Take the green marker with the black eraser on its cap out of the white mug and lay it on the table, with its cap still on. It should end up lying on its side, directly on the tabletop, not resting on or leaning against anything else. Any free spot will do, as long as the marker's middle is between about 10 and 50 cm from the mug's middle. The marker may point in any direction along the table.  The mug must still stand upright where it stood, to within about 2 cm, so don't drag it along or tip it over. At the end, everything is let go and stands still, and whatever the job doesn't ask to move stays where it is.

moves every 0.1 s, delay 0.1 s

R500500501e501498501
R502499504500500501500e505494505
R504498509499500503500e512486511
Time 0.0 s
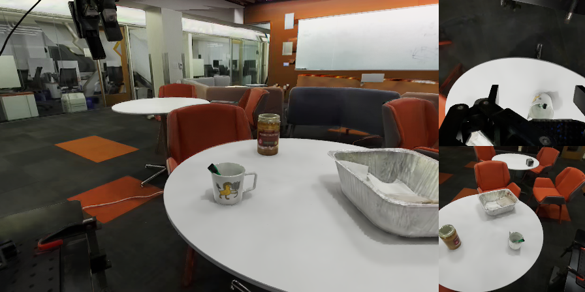C519 R455504355524596487437526573088e354438278

R508496515498501505500e521477519
R513495523498501507500e532467528
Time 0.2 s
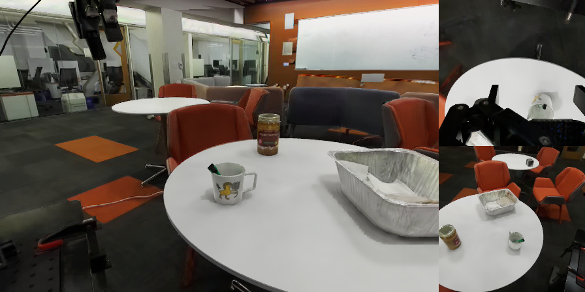C519 R456504356524596487436525573088e356437279

R518495530497502509500e543459537
R523498535496503511500e553455546
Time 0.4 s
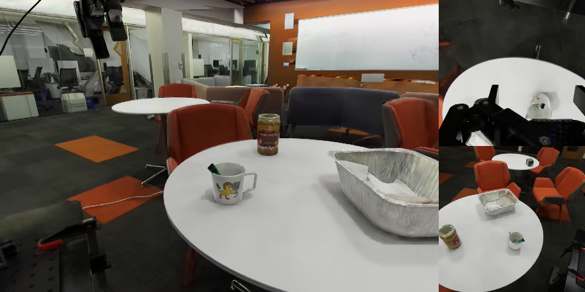C519 R457504358522597486435525572088e358434281

R529502540496505513500e564454554
R534507544495505515500e574455561
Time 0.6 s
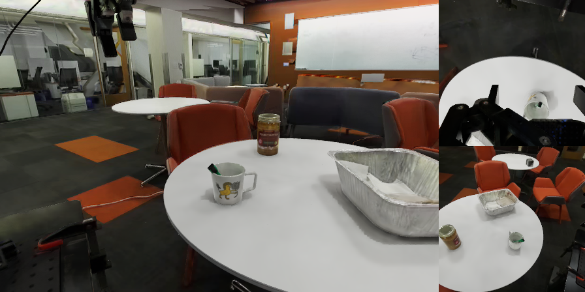C519 R459503362518597485435523572088e364429286

R538513548495506517500e583461566
R541521550495506518500e591468569
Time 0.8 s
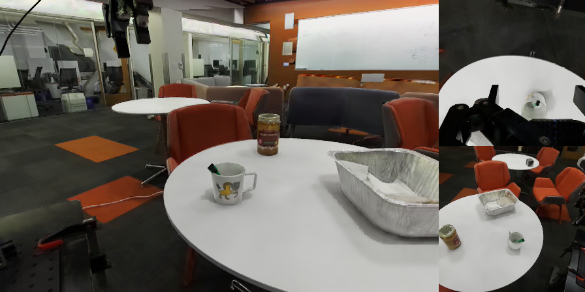C519 R463504368513598483435521573088e372423293

R544528551495507519500e597478570
R545536550495508519500e601489570
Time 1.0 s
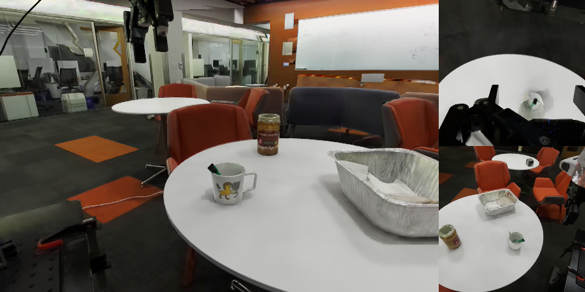C519 R471509376503598480435517574088e387418304

R545544549495509519500e603501568
R545551546495509519500e602513565
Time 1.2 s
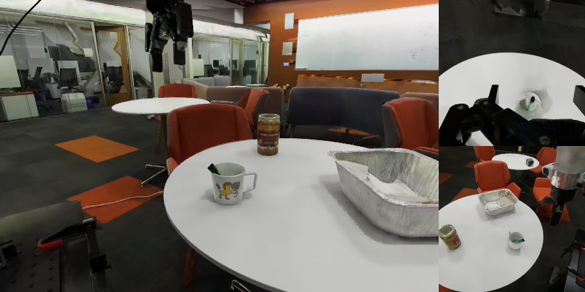C519 R477515382495597478436513576088e400417313

R543557543495509519500e599524562
R540561539495509518500e594534558
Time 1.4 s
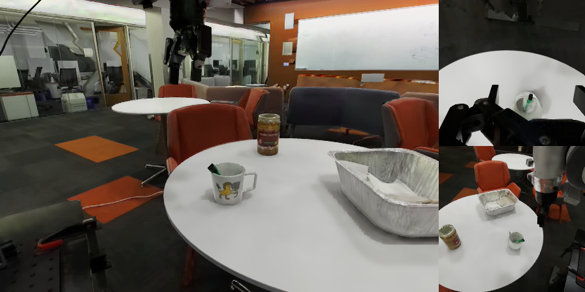C519 R483524387486596477438510578088e414419321

R536563536496509517500e588541551
R532563531496509516500e581546544
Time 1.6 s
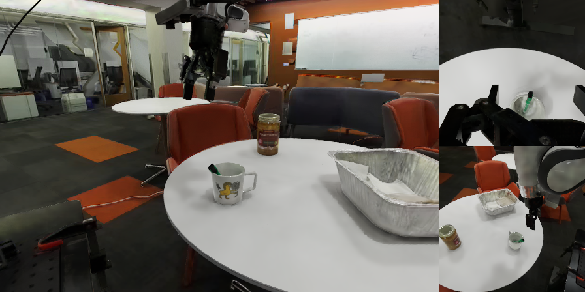C519 R489534391478594475440507580088e426423329

R527561527497509515500e572549537
R522557523497509514500e563550531
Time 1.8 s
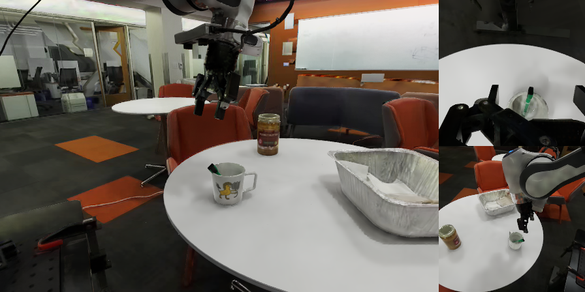C519 R493545394471592474442505582088e436429335

R517550519498508512500e553547525
R513542516498507510500e542542519
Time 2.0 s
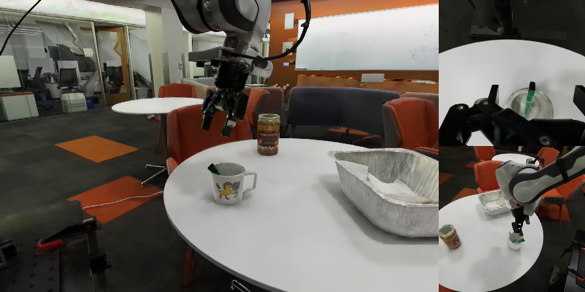C519 R496554396465590474445503583088e444436339

R510530513498506508500e532534514
R506517511499505506500e522524509
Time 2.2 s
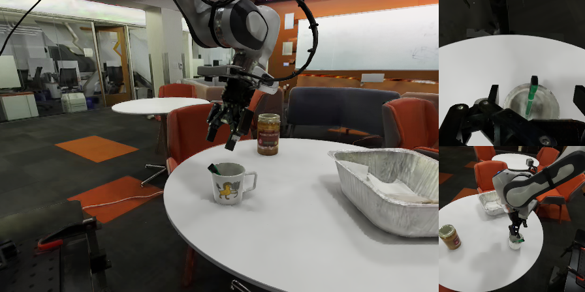C519 R497561397461588474447502585088e450441341

R503505509500504504500e513515505
R501497507500503503500
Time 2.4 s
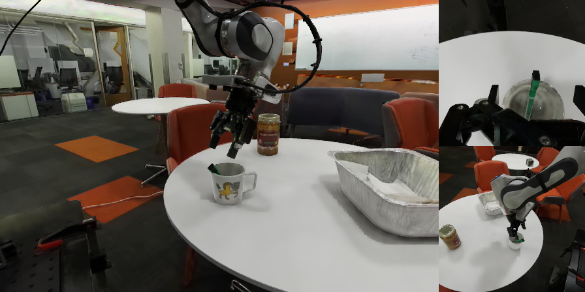C519 R498565398459587474448501585088e452444342

R500492505500503503500
R499492505500503502500
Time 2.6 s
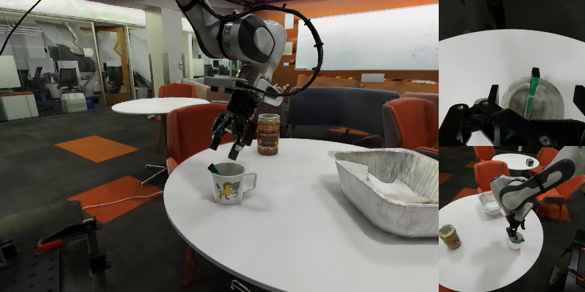C519 R499564398459587474448501585088e453445343

R498493504500503502500
R498494503500502502500
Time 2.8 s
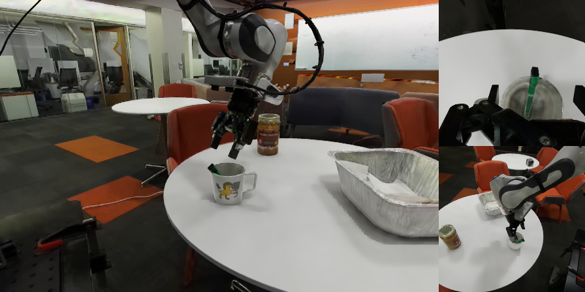C519 R499564399458587474448501586088e453445343

R498496502
R500498502
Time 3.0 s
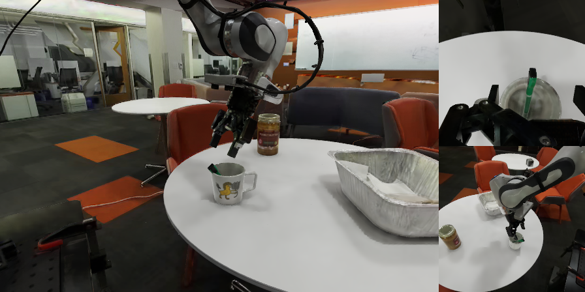C519 R498563399457587474449500586088e453445342

hold
hold
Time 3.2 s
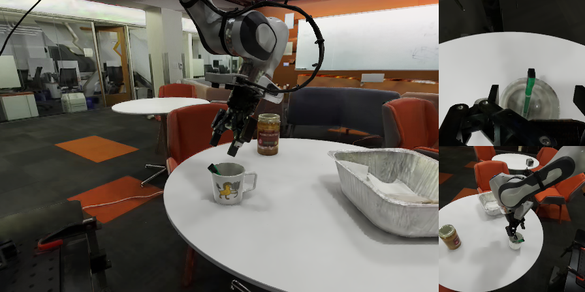C519 R498562399457587475449500586088e453445342

hold
hold
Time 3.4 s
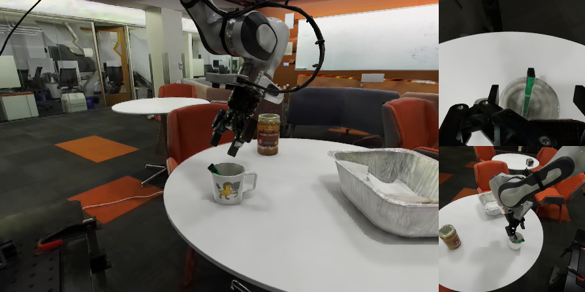C519 R498563399457586475450500586088e453445342

hold
hold
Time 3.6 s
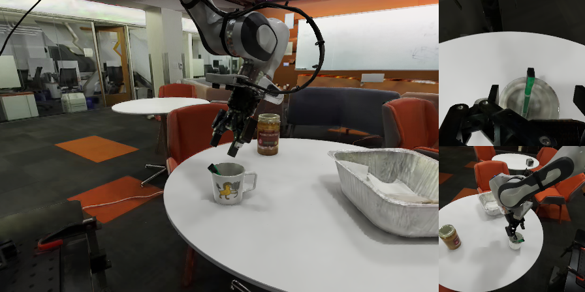C519 R498563400456586475450500586088e453445343

hold
R496505498500501500490
R493511496500502500490
R490517494500502500477
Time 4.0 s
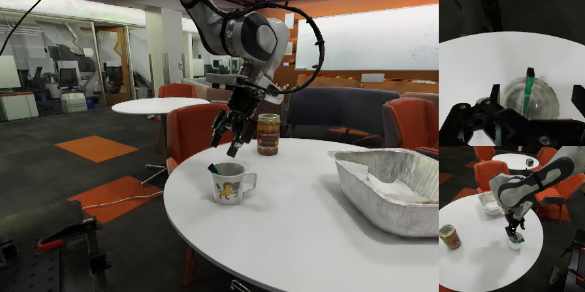C519 R498563400456586475450500587082e453445343

R489521493500502500484
R491520494501502499487
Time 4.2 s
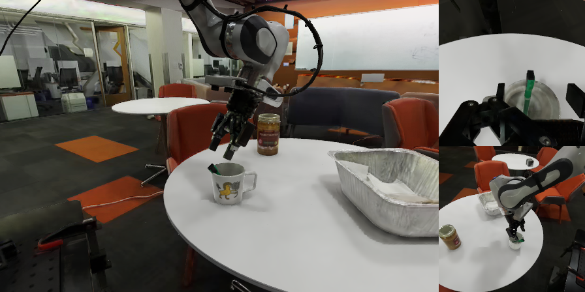C519 R497565399455586474451500587070e454446343

R492519495501502498485
R494516496501502497487
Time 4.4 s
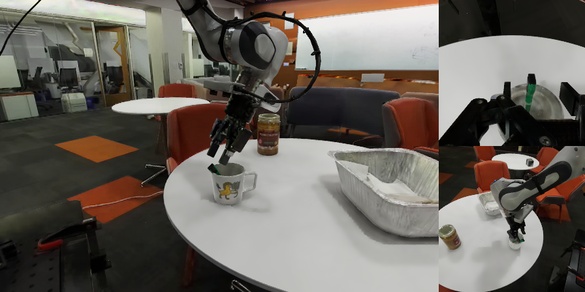C519 R495568398454585474452500587059e454447343

R495513496502501497490
R495512496502501497488
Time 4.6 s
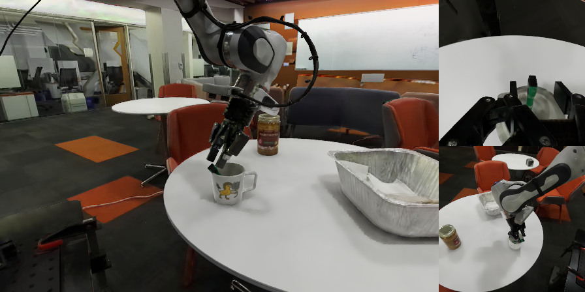C519 R494569398454585475452500588049e454447343

R496511496502501498488
R496509496502500498485
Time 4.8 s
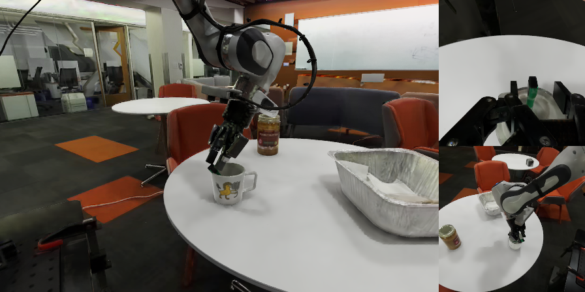C519 R494571398454585475452500588037e454447343

R497507497502500497495
R499505498502500497464
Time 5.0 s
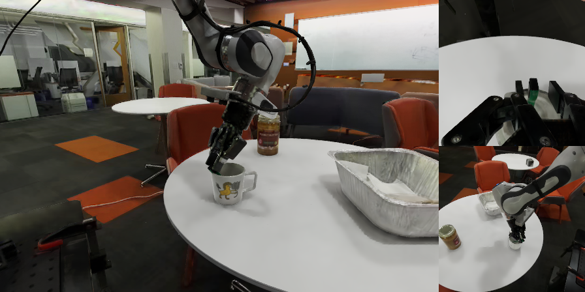C519 R494571397454585475452500588032e454447343

R500503498502500497468
R500502499501500497471
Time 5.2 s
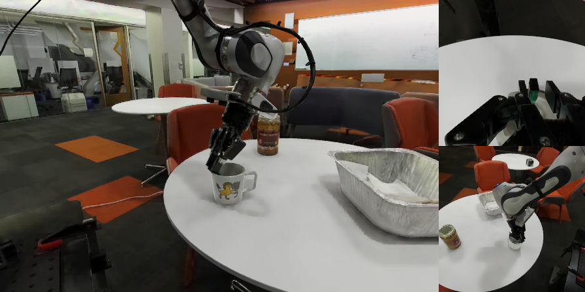C519 R493571397454585475452500588019e454447343

R501501499501500497482
R501501499501500498490
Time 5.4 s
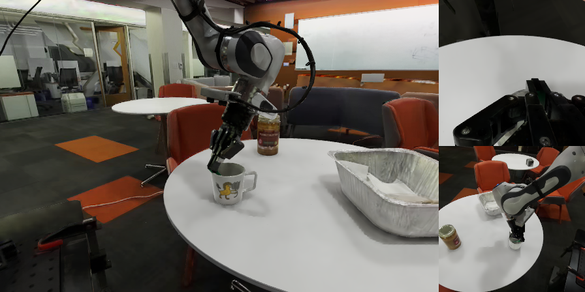C519 R493571397454585475452500588010e454447343

R501501499502500498490
R501501499502500498490
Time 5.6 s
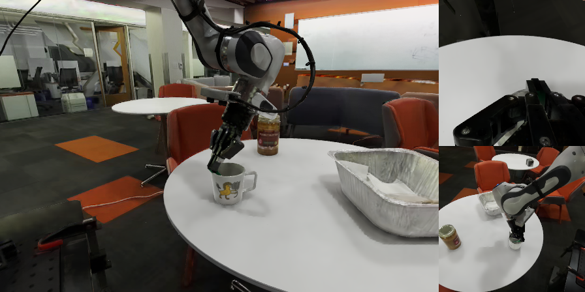C519 R494571397454585475453500588010e454447343

hold
R499493499501500499490
R497486499500500500490
R491470496502500497490
R486455493503500494490
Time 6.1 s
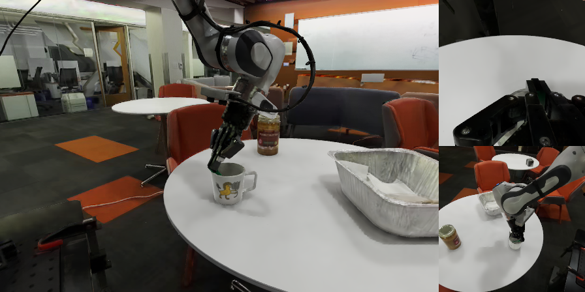C519 R494570398454586476453500588011e453445342

R479447488505500489490
R474445483507500485490
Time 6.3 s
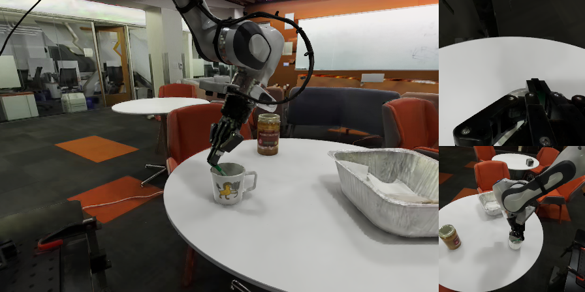C519 R493563399457587478453499588011e450441340

R474454481507500484490
R475464479507500485490
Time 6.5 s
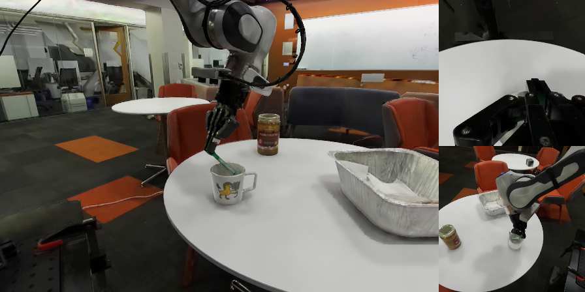C519 R490555398463591481453499588010e442434336

R480477481505500489490
R485487484503500492490
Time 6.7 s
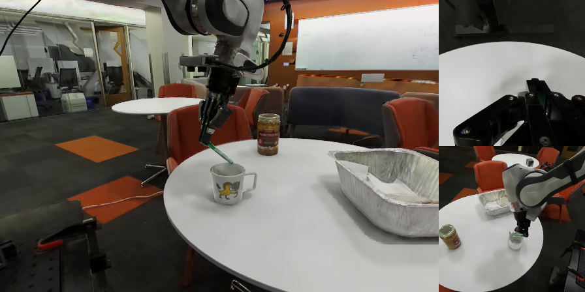C519 R487551397469594484452499588010e436428333

R491495488502500495490
R494499492502500497490
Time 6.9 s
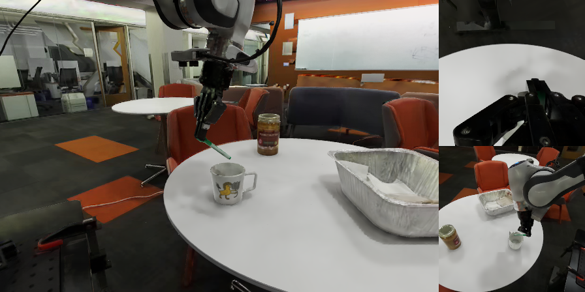C519 R486549395471594484452500588010e432426331

R496501495
R497500496
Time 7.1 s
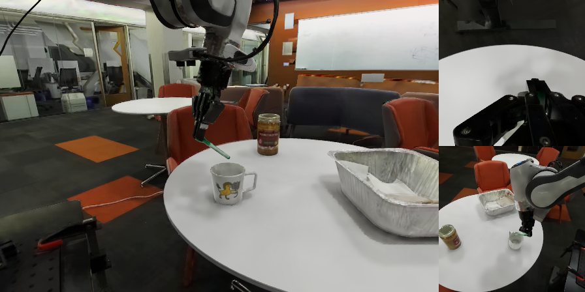C519 R486549394472595485452500588010e431425330

R498499497
R498498497
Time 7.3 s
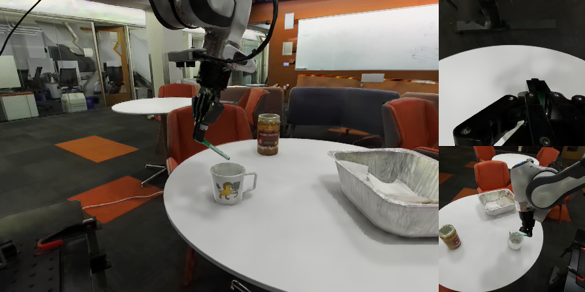C519 R486550394472595485453500588010e431425330

R498498497
R498498497
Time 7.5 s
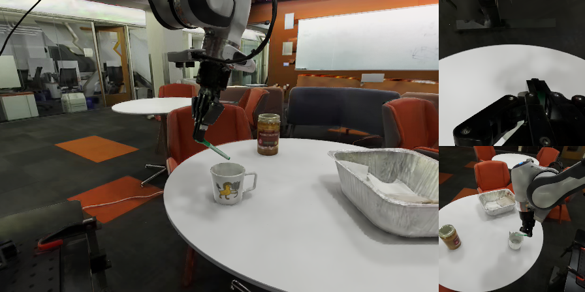C519 R485550394472595485453500588010e431425330

R499499498
hold
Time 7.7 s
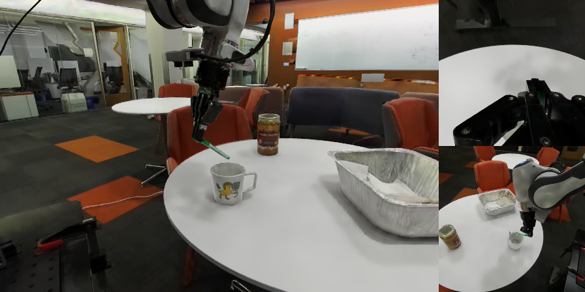C519 R485549393473595486453500588010e430424329

hold
hold
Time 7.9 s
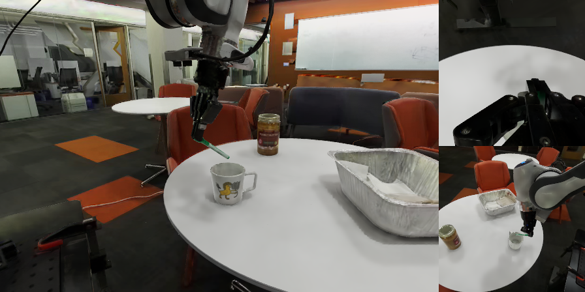C519 R485549393473595486453500588010e429424329

hold
hold
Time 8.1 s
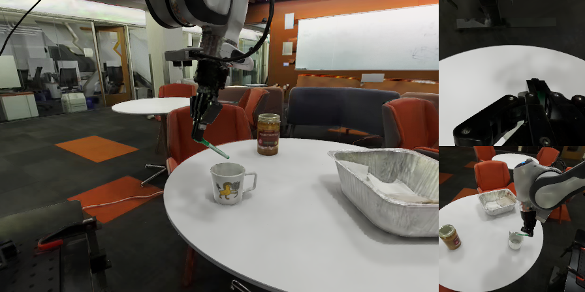C519 R485549393473595486452500588010e429424329

hold
hold
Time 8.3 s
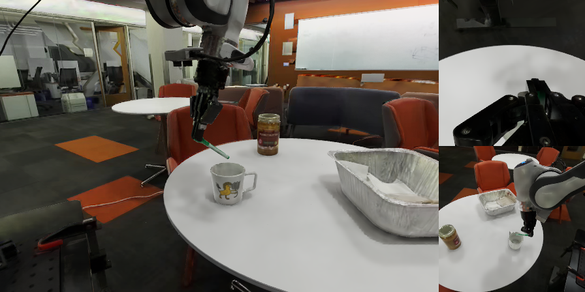C519 R485549393473595486452500588010e429424329

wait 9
R508501493502500496490
R516502485504500492490
R523505472506500488490
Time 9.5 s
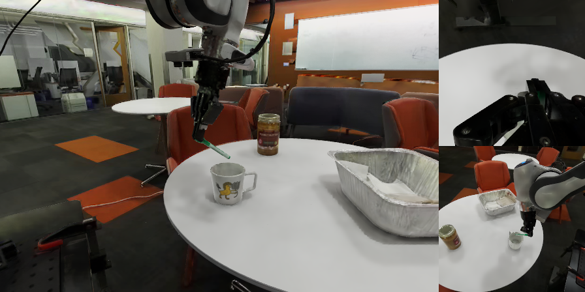C519 R486550394474596487452499588010e430424329

R526505461506500485490
R525503455506500484490
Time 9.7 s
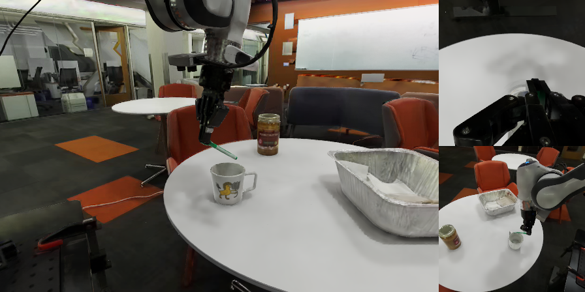C519 R492552391481598493453497588010e429423327

R524503453506499483490
R523505454506499483490
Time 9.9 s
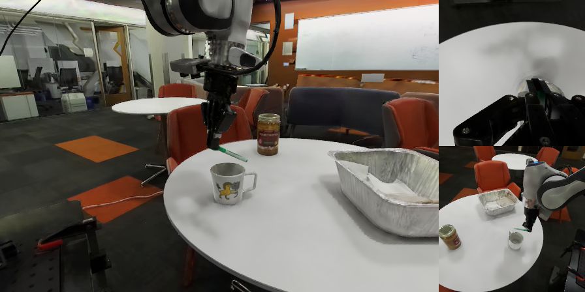C519 R496553387486599496454497589010e427423325

R522507454505499483490
R521513456505498483490
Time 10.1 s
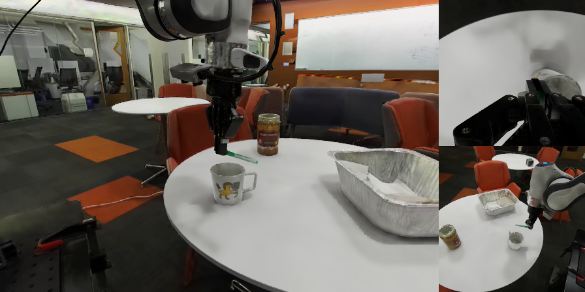C519 R502555380496600501454497589010e425421323

R520518458505498484490
R519521461505498485490
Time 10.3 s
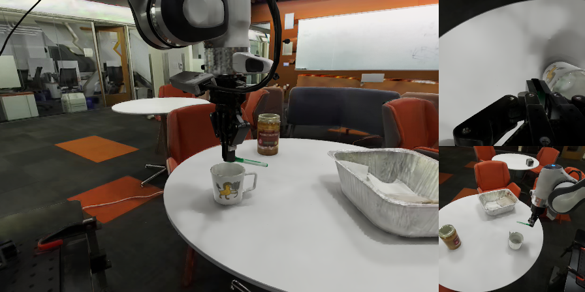C519 R506558374504600505454498589010e425421321

R516527465504498486490
R515533471504498487490
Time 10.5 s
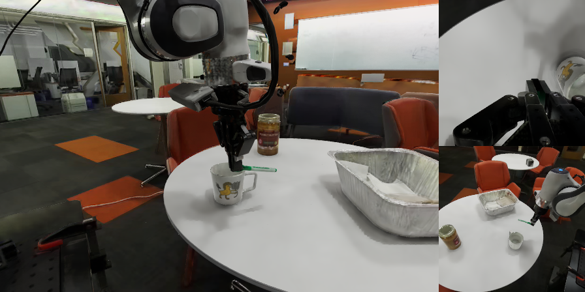C519 R509562369512599508454498589010e426421321

R513539475504498488490
R511544481504498490490
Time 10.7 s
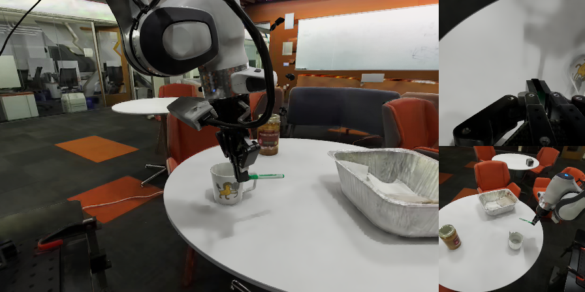C519 R512567365518598511454499589010e430423321

R509548485503498492490
R508548489503498493490
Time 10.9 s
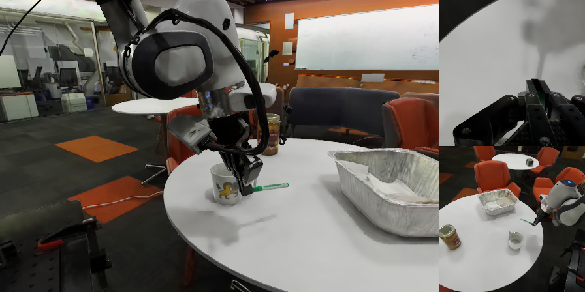C519 R513571363522597512454499589010e434425321

R505536493502498495490
R503532497501498496490
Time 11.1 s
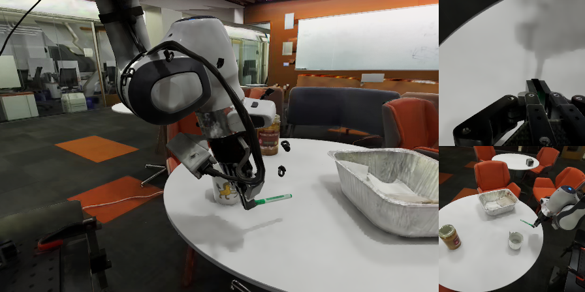C519 R514580360526596515455499589010e442429323

R503527499500497497490
R504523501500497498490
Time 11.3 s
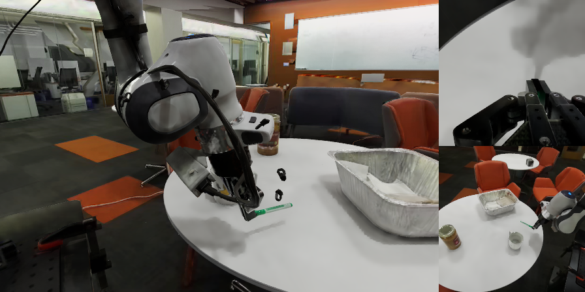C519 R514584360527595515455499589010e446432325

R505520502499497498490
R505517502499497498490
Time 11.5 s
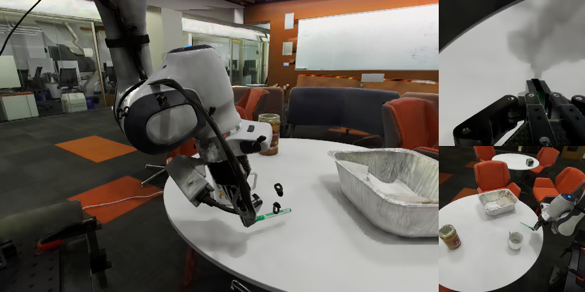C519 R514587360527595515454499589010e449434326

R505515502499498498490
R504513502
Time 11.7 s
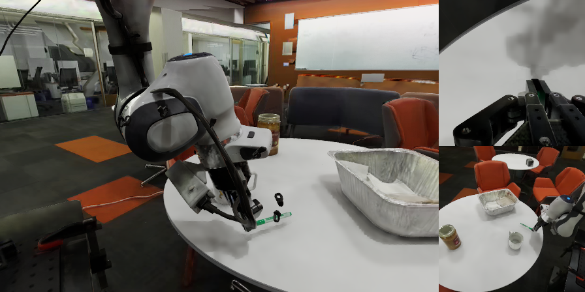C519 R514589359528595515454499589010e450436327

R504512502
R504511501
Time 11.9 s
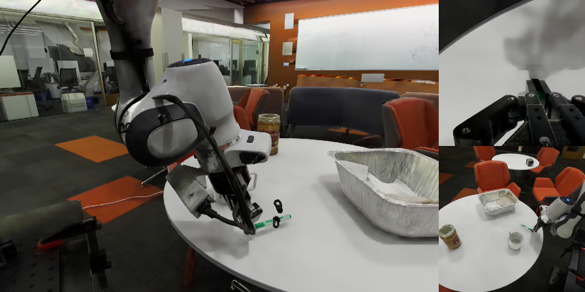C519 R514590360528595515454499589010e452437327

R504511501
R504510501
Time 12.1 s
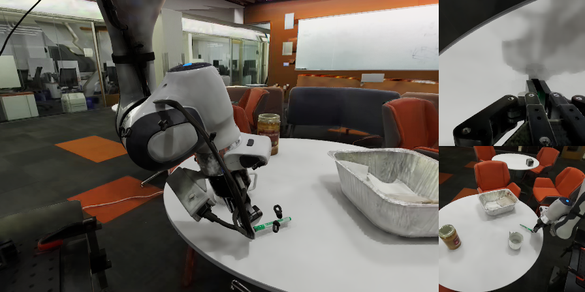C519 R514592359528595515454499589010e453438328

R504508502
R504505502
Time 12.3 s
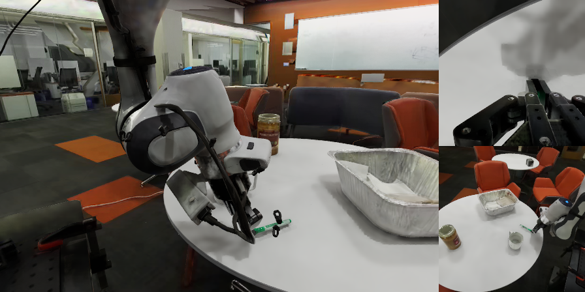C519 R514593359528595515454499589010e454439328

R504503502
R504502502
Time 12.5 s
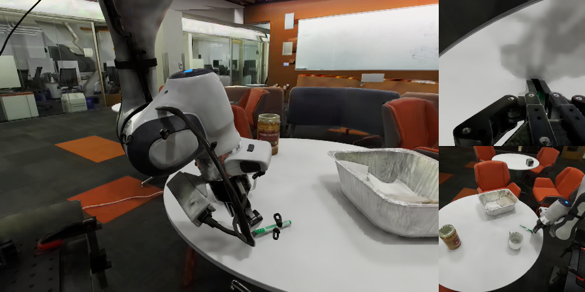C519 R514594360528595515454499589010e454439329

R503501501
R503501501
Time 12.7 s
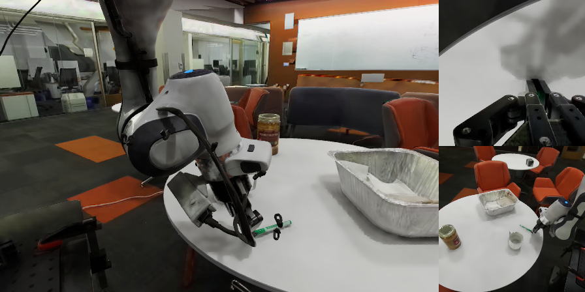C519 R514594360528595515454499589010e454440329

R502501501
hold
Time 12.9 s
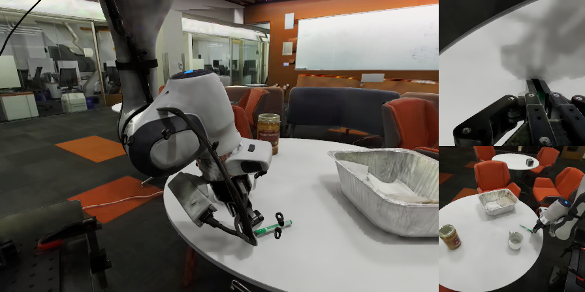C519 R515594360528595515454500589010e454440329

hold
hold
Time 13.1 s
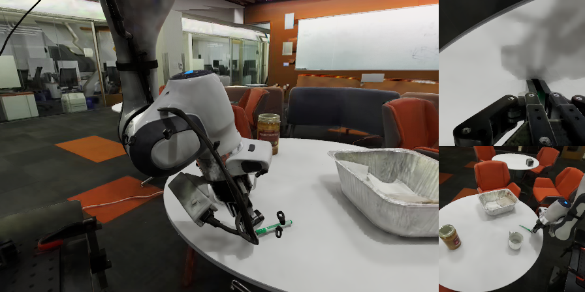C519 R515594360529595515453500588010e454440330

hold
R500500500500500500540
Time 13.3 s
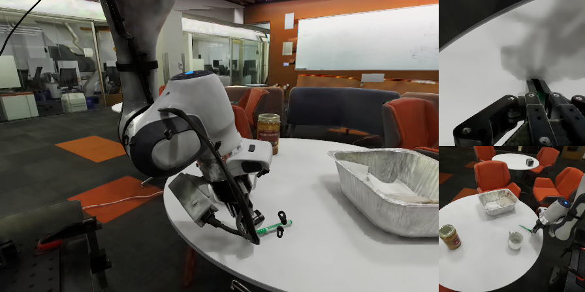C519 R515594360529595515453500588010e454440330

R500501500500500501540
R500500500500500501538
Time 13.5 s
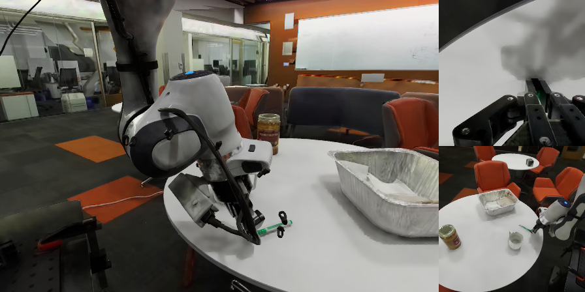C519 R515594360529595515453500588017e454440330

R499500500500500501529
R498494499500500501519
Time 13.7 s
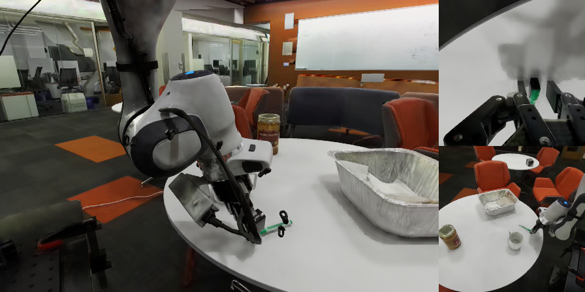C519 R515594360529595515452500588041e454440330

R498488499500500501509
R496472497
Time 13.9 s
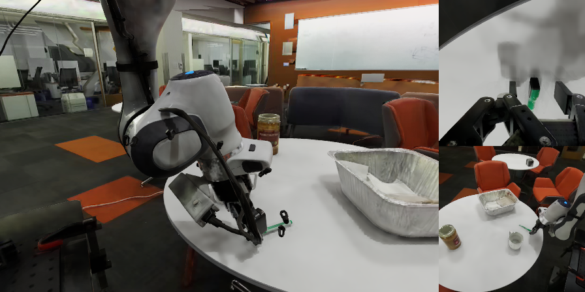C519 R515594360529595515452500588051e454440330

R494456496
R490444495
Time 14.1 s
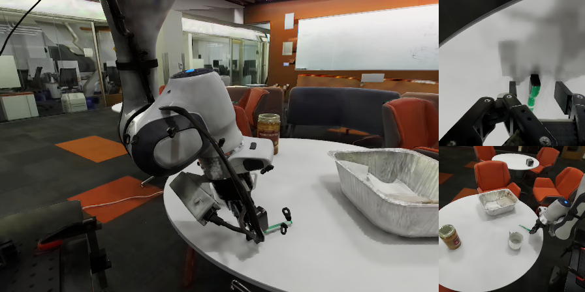C519 R516592360529594516452501588050e453439329

R484438494
R481446493
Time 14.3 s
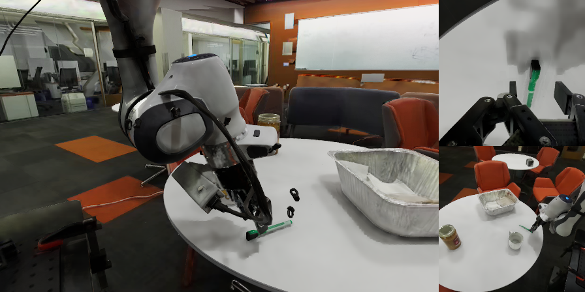C519 R518584361530594516451500587050e448433325

R480457492
R480473492499502502500
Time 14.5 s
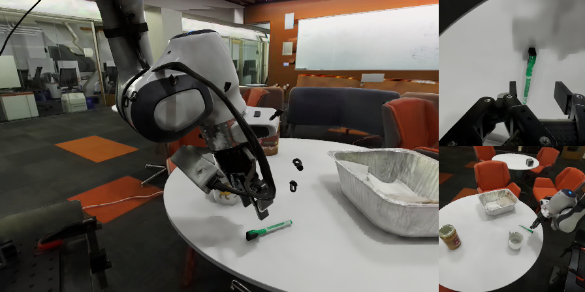C519 R517577360530594516451500587050e442429322

R482485493499502503500
R484493495499502503500
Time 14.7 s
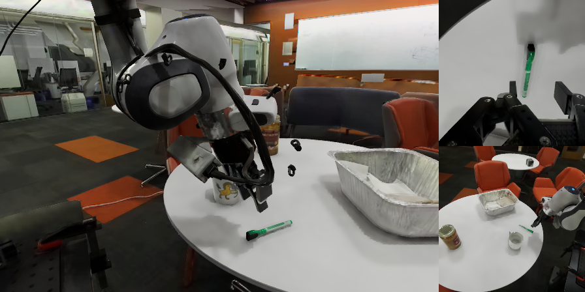C519 R516574360530594516451501587050e440427321

R486495496500501503500
R488495497
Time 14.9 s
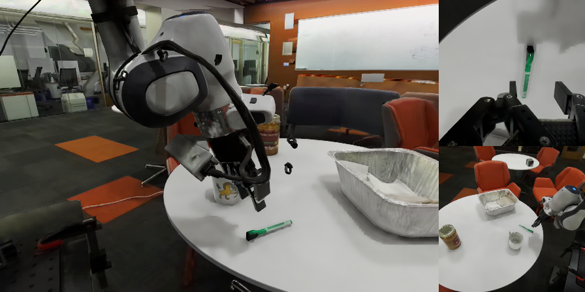C519 R515574360530594516451500587050e439427321

R489495496
R491495496
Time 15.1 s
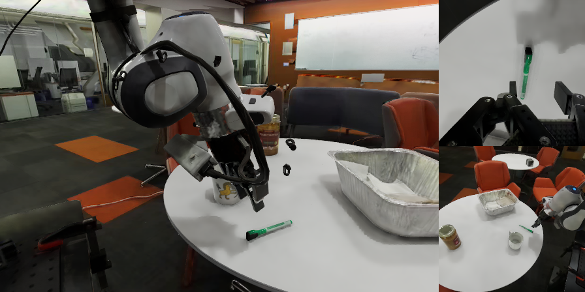C519 R514574359529594516452500588050e439426320

R493495498
R495496500
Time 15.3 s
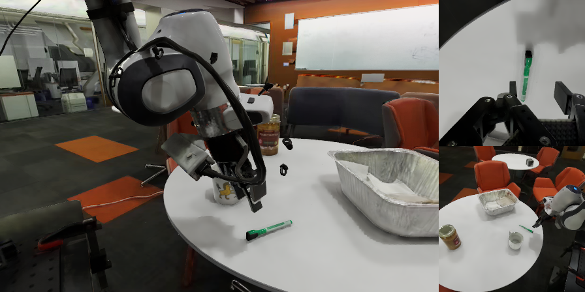C519 R513574359528595516452499588050e437426319

R498498501
hold
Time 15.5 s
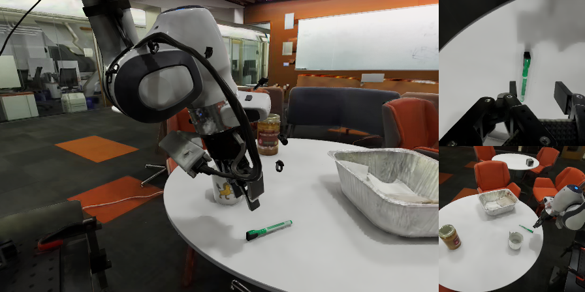C519 R512573359528595516452499588050e436425319

hold
R502502500
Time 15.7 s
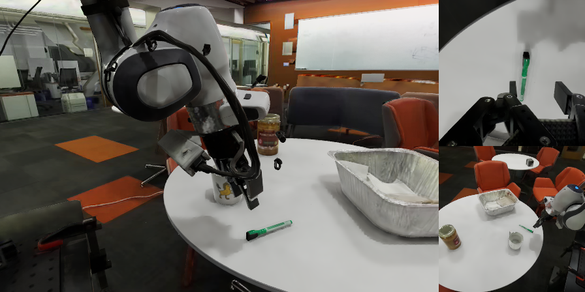C519 R512573359528595516452499588050e436425319

R502502500
R501502501
R501502501
R501502501
R501502501
R501502501
R501502501
R501502501
R501502501
R501501501
R502501501
R502500501
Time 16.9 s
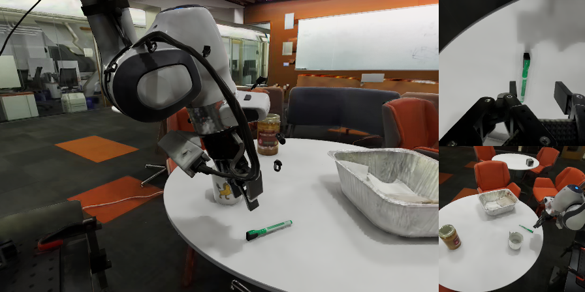C519 R512573358528595516452499588050e436425319

R502500501
R503500501
R503500501
R502500501
hold
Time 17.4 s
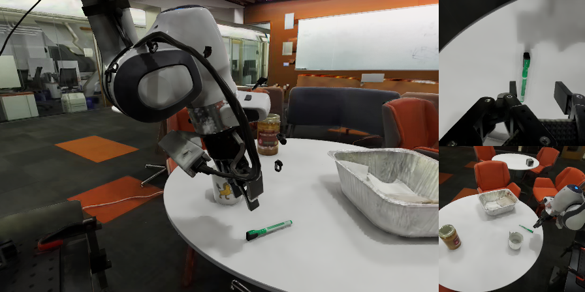C519 R512573359528595516452499588050e436425319

hold
hold
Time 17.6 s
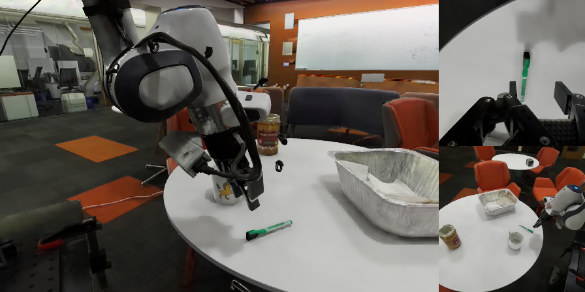C519 R513573359528595516452499588050e437425319

hold
hold
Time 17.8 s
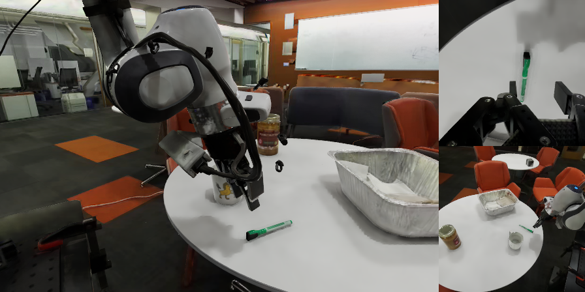C519 R513573359528595516452499588050e437425319

hold
hold
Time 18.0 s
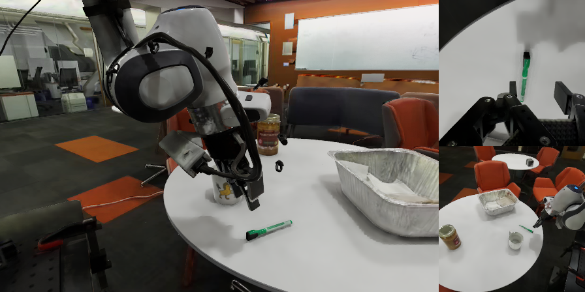C519 R513573359528595516452499588050e437425319

hold
hold
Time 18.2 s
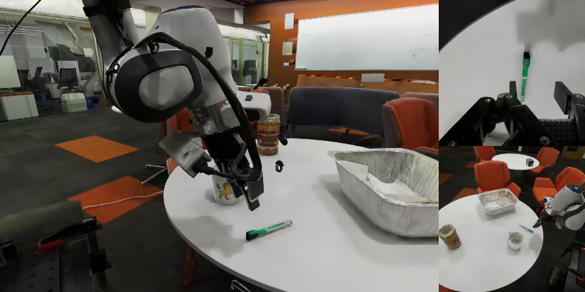C519 R513573359528595516452499588050e437425319

done
